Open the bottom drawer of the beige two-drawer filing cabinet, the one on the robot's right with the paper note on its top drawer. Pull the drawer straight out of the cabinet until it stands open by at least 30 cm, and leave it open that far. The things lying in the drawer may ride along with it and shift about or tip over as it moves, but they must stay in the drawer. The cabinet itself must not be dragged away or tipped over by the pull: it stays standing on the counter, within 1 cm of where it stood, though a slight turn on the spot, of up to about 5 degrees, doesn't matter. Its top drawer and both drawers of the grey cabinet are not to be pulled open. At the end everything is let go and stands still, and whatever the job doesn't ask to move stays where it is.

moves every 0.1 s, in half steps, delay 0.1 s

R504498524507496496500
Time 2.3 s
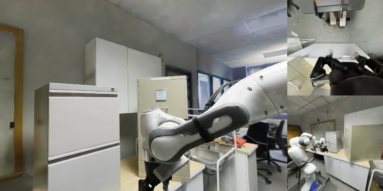C497 R515601388508599512421514440088e606502317

R507496546514492491500
R510492575522486484492
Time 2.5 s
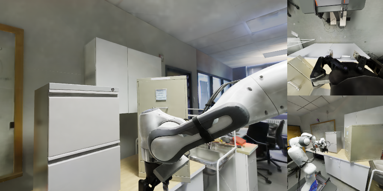C497 R515601389508599514422515439088e606502317

R509490594525484481492
R504490592524484483494
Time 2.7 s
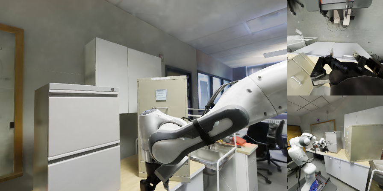C497 R517600394512597520425522438083e605502317

R499488597526484483495
R499486602528482482495
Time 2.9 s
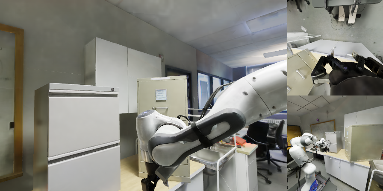C497 R518600400516595526428529437079e604502319

R497486592524484483500
R498484594524484483495
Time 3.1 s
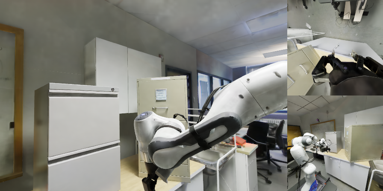C497 R519599407519592534433537436075e602502321

R499482597526482483495
R497482592526484483500
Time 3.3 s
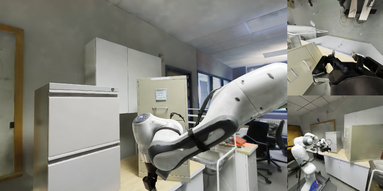C497 R520598413522589540438544436072e601502323

R498484594526484483495
R497482598528484482495
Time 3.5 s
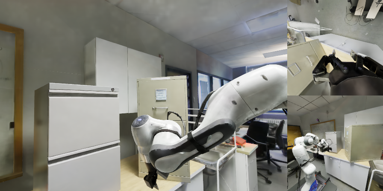C497 R521597420524585547443551436069e599503325

R497484590525484485500
R496484594526484485495
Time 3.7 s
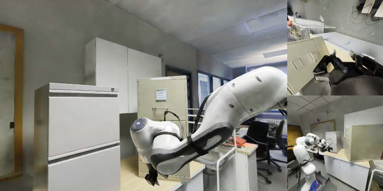C497 R522596427526580553449558437065e598503327

R497484598526484485495
R497484592525486485500
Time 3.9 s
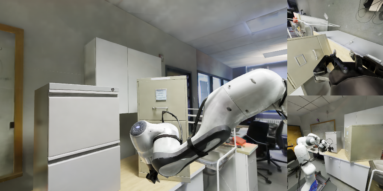C497 R523595433528575560454565439062e597503329

R498484594525484485495
R498484600526484485495
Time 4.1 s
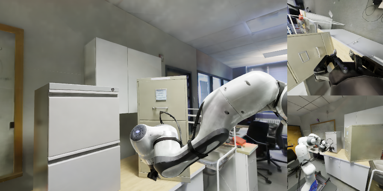C497 R524594439529570565460571442059e596504331

R498484594525484485500
R499486597525484485494
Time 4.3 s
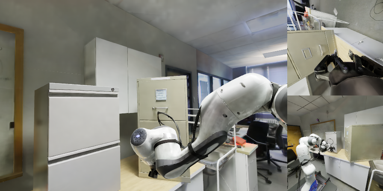C497 R525593445529564571466576445055e595504334

R499486602526482485494
R498488594525484487500
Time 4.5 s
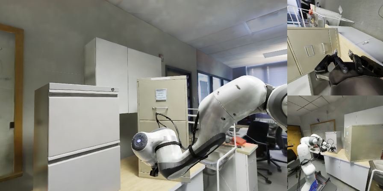C497 R525592452529558576472581449051e594505336

R499490597523484488500
R500490599521484489500
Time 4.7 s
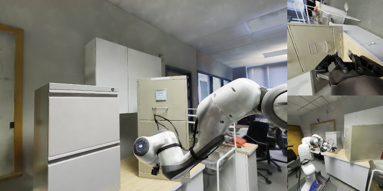C497 R526592458528551581477586454049e593506339

R500488599521486489500
R501490603518488490500
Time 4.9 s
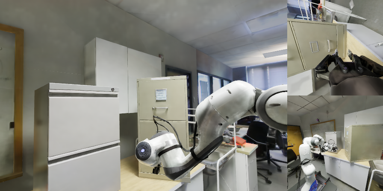C497 R527591465527546585483589458049e592506341

R501492608516488490500
R499494610516488492500
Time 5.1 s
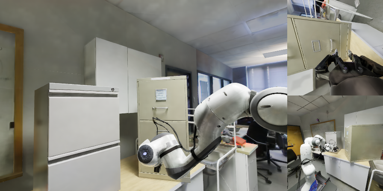C497 R528590471526540588487591462049e591508344

R495496584511490496500
R497500585506494498500
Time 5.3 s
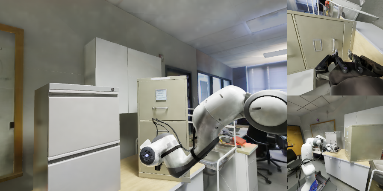C497 R530590478525536590490593465049e590509348

R495500586
R497496590
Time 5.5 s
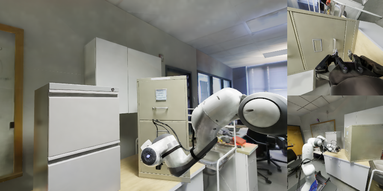C497 R530590483525535590491594466049e589510351

R497498584
R498500577
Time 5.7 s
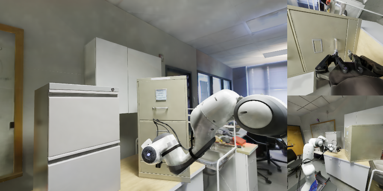C497 R531590488525535590490594467049e588512354

R495500567
R495500559501494497500
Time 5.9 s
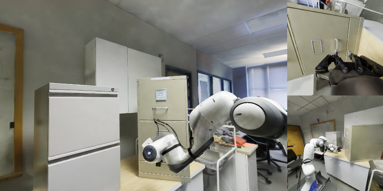C497 R532591493525535590490594467049e588513356

R492498551501494497500
R494498544499494498500
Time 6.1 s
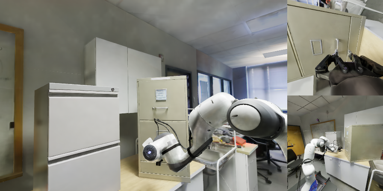C497 R532591496525535590490594467049e587514358

R492498539
R494496538
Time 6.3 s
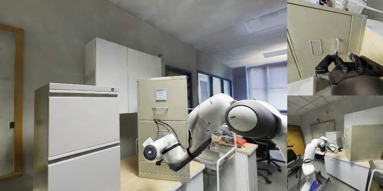C497 R532592498525535590489594467049e587515360

R495496535
R495498535
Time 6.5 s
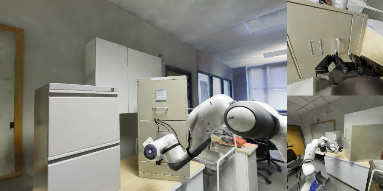C497 R532592499525535590489594467049e587516360

R496498531
R494496525501496497500
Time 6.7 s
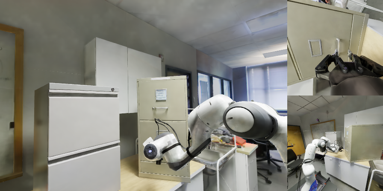C497 R533592501525535590489594467049e587516361

R493494522501496496500
R491494518501494497500
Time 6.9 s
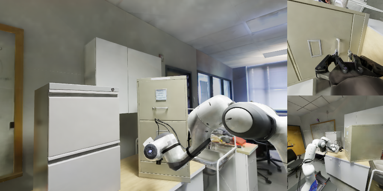C497 R533592501525535590489594467049e587516362

R493492517501494497500
R492492515
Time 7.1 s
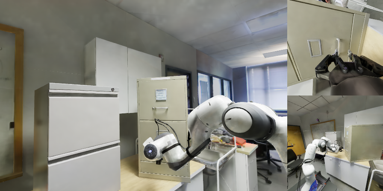C497 R533592502524535590490594467049e587517362

R494494515
R497498510
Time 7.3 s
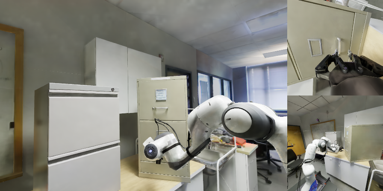C497 R532591503524534591490594467049e587517362

R497500505
hold
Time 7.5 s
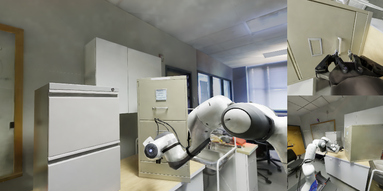C497 R532591503523534591491594467049e587517363

hold
hold
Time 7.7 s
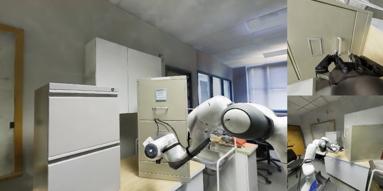C497 R532591504523534591491594467049e586517363

hold
R507504521
R513508544500498500500
R517514557
R517520562
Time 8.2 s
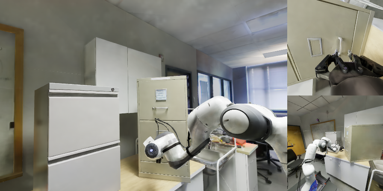C497 R533592506522534591491594467049e586518364

R510518549
R501514535
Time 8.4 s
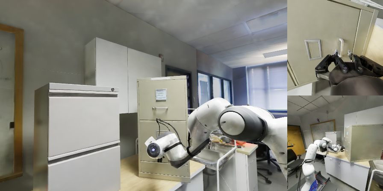C497 R535593511522534591492594467049e586520367

R495508523
R494504515
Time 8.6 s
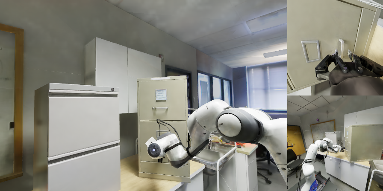C497 R536594513522535591492594466049e586521369

R494500508500498500460
R497500505500498500460
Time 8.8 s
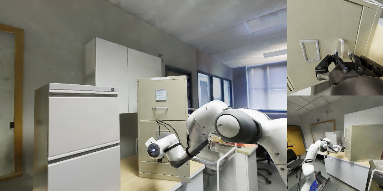C497 R535595514522534591492594467047e586522369

R499500503500500500460
R501500502500500500465
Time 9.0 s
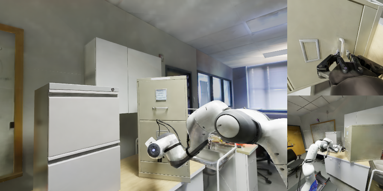C497 R535595515522534591492594466030e586522370

R501500502500500500475
R500500500500500500485
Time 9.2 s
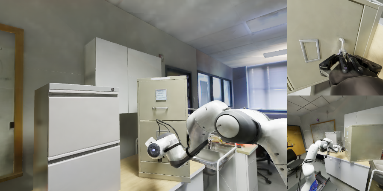C497 R535594515522534591492594467014e586522370

R500502500500500500488
R500502500500500500488
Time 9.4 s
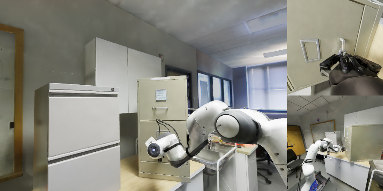C497 R535594515521534591492594467012e586522370

R500502500500500500488
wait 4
R497502484
R494502468
R486502439
R480502410
R476504398
R472504372
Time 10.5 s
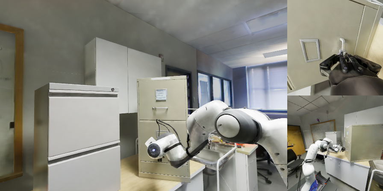C497 R535594514521534592493594467013e586522369

R466502355
R464502343
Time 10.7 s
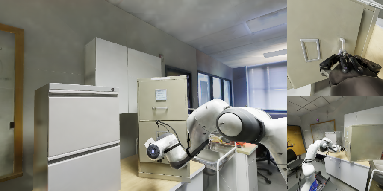C497 R534594510522534592493594467013e586520366

R467502359
R468502355
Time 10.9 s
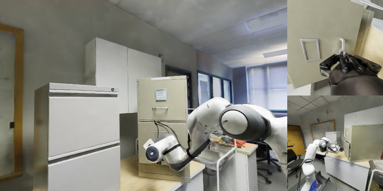C497 R532594503522533592494594467012e586518363

R467502353
R465502347
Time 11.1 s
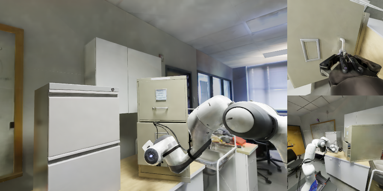C497 R531594497522533592494594468012e586515360

R470502362
R468502357
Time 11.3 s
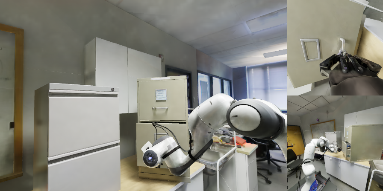C497 R529594491522533592494594468012e587514357

R467502353
R467502346
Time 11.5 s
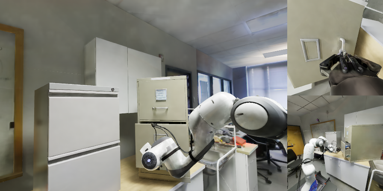C497 R528594485522533592494594468012e587512354

R470502362
R469502358
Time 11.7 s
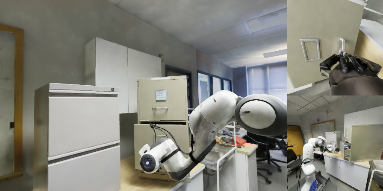C497 R526594479522533592494594467012e587511351

R470502354
R468502348
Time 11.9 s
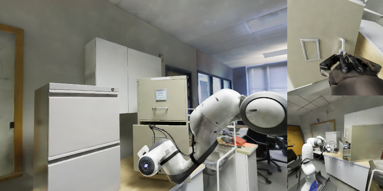C497 R525594473522533592494594467012e588509348

R471502364
R472502360
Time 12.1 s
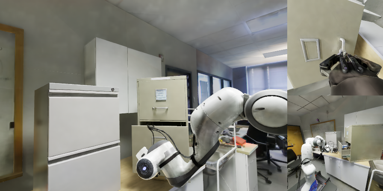C497 R523594467522533592494594467012e588508345

R470502356
R468502350
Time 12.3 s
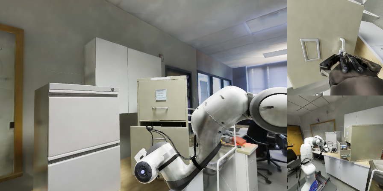C497 R522594461522533592494594467012e589507342

R472500366
R474500367
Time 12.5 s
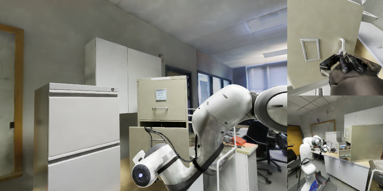C497 R520594455523533591494594467012e589507340

R475500376
R477500383
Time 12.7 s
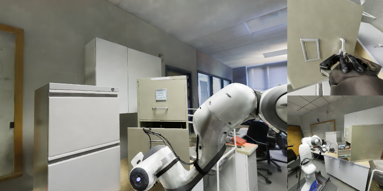C497 R519594449523534591494594467012e589506337

R481500401
R484500408
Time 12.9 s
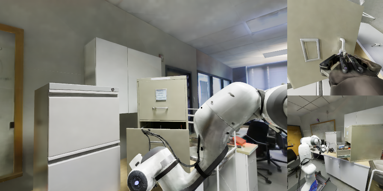C497 R517594444523534591494594467012e590506335

R486500414
R486500420
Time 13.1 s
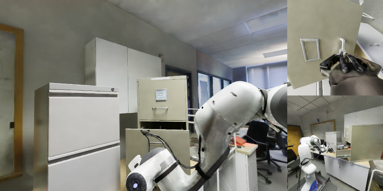C497 R517594441523534591494594467012e590505334

R487500424
R488500428
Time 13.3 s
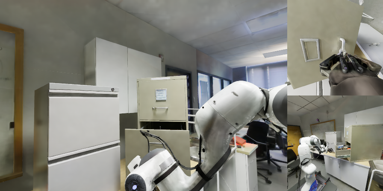C497 R516594439523534591494594467012e590505334

R492500439
R494500451
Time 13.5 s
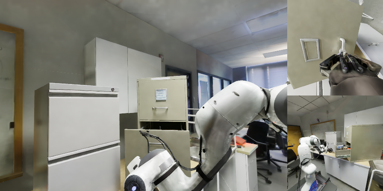C497 R516594438523534591494594467012e590505333

R497500461
R497500467
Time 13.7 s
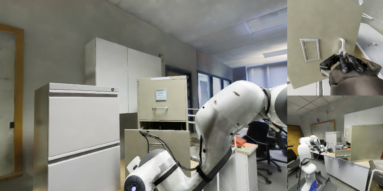C497 R516594438523534591494594467013e590505333

R497500467
R497500467
R497500467
R497500467
R497500467
R497500467
R497500467
R497500467
R497500467
R497500467
R497500467
R497500467
R497500467
R497500465499500504533
R498498463499500504533
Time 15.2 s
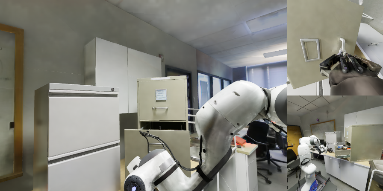C497 R516594438522534591494594467013e590505333

R497498461499500504531
R513492475501502502522
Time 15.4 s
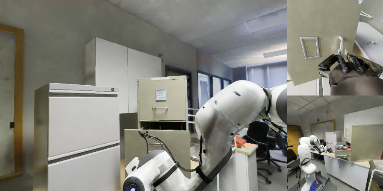C497 R513595435520535592493594466028e590505332

R523484475503506501512
R526480470503508501500
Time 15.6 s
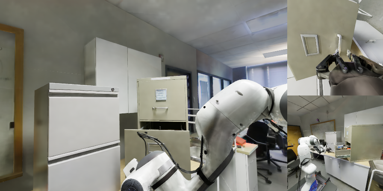C497 R511595432519535592493594465044e590505331

R527480474502508499500
R528472471504508499500
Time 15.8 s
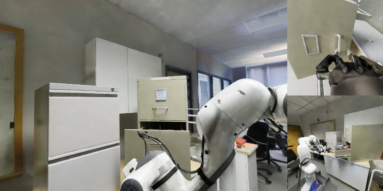C497 R510594430518536592492593465045e591505330

R532462475503508497500
R533450478503508497500
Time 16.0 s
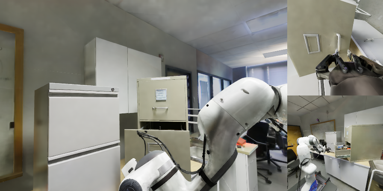C497 R509593427517536592491593465045e591504329

R535440484503508495500
R538450493504508492500
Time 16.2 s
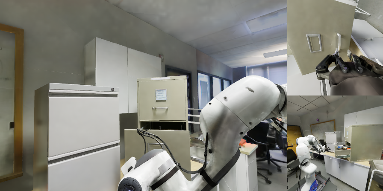C497 R509591425517536592490593465045e593504327

R538464500504508492500
R539480504504508492500
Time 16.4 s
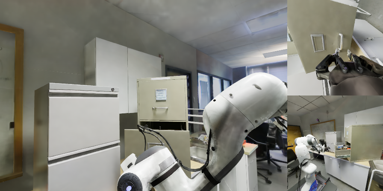C497 R509587424517536592490593465045e594504326

R537490504502508493500
R537492504502510493500
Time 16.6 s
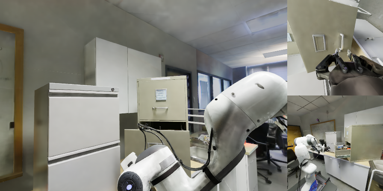C497 R509586424517536592490593466045e595503325

R535492505502510493500
R529492505502506493500
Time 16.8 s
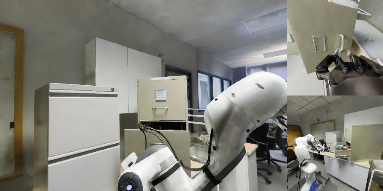C497 R510586424519535592490594466045e595503325

R520494502
R511496502
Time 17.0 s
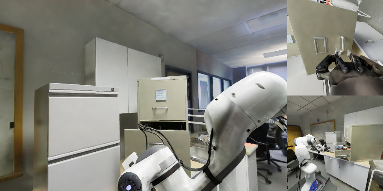C497 R512586425521534592492594467045e595503325

R507496502
R503498503
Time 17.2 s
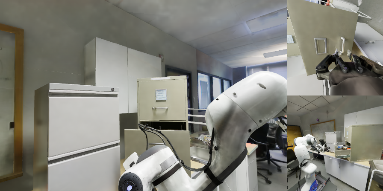C497 R513585424521534592492594467045e595503324

hold
hold
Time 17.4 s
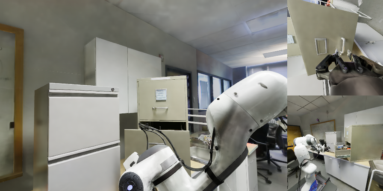C497 R514585425522534592492594467045e596503324

R499504503
R496502501
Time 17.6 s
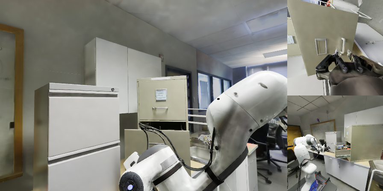C497 R514585425522534592492594467045e596503324

R496502501
R496502499
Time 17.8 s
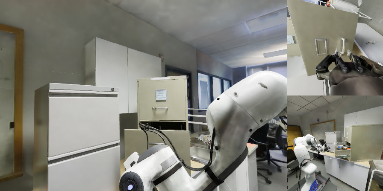C497 R514585425522534592492594467045e596503324

R496502501
R496502501
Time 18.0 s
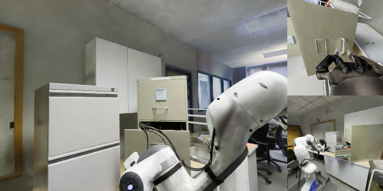C497 R514585425522534592492594467045e596503324

R496502501
R496502501
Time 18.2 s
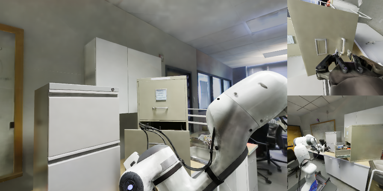C497 R514585425522534592492594467045e596503324

R496502501
R496502501
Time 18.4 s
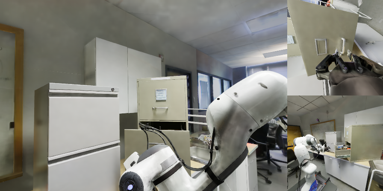C497 R514585425522534592492594467045e596503324

R496502501
R496502501
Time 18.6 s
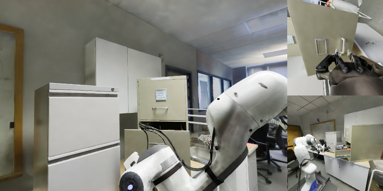C497 R514585425522534592492594467045e596503324

R496502501
hold
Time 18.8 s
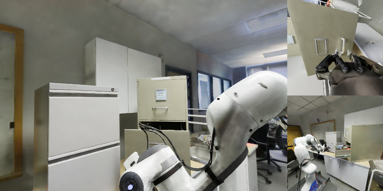C497 R514585425522534592492594467045e596503324

done
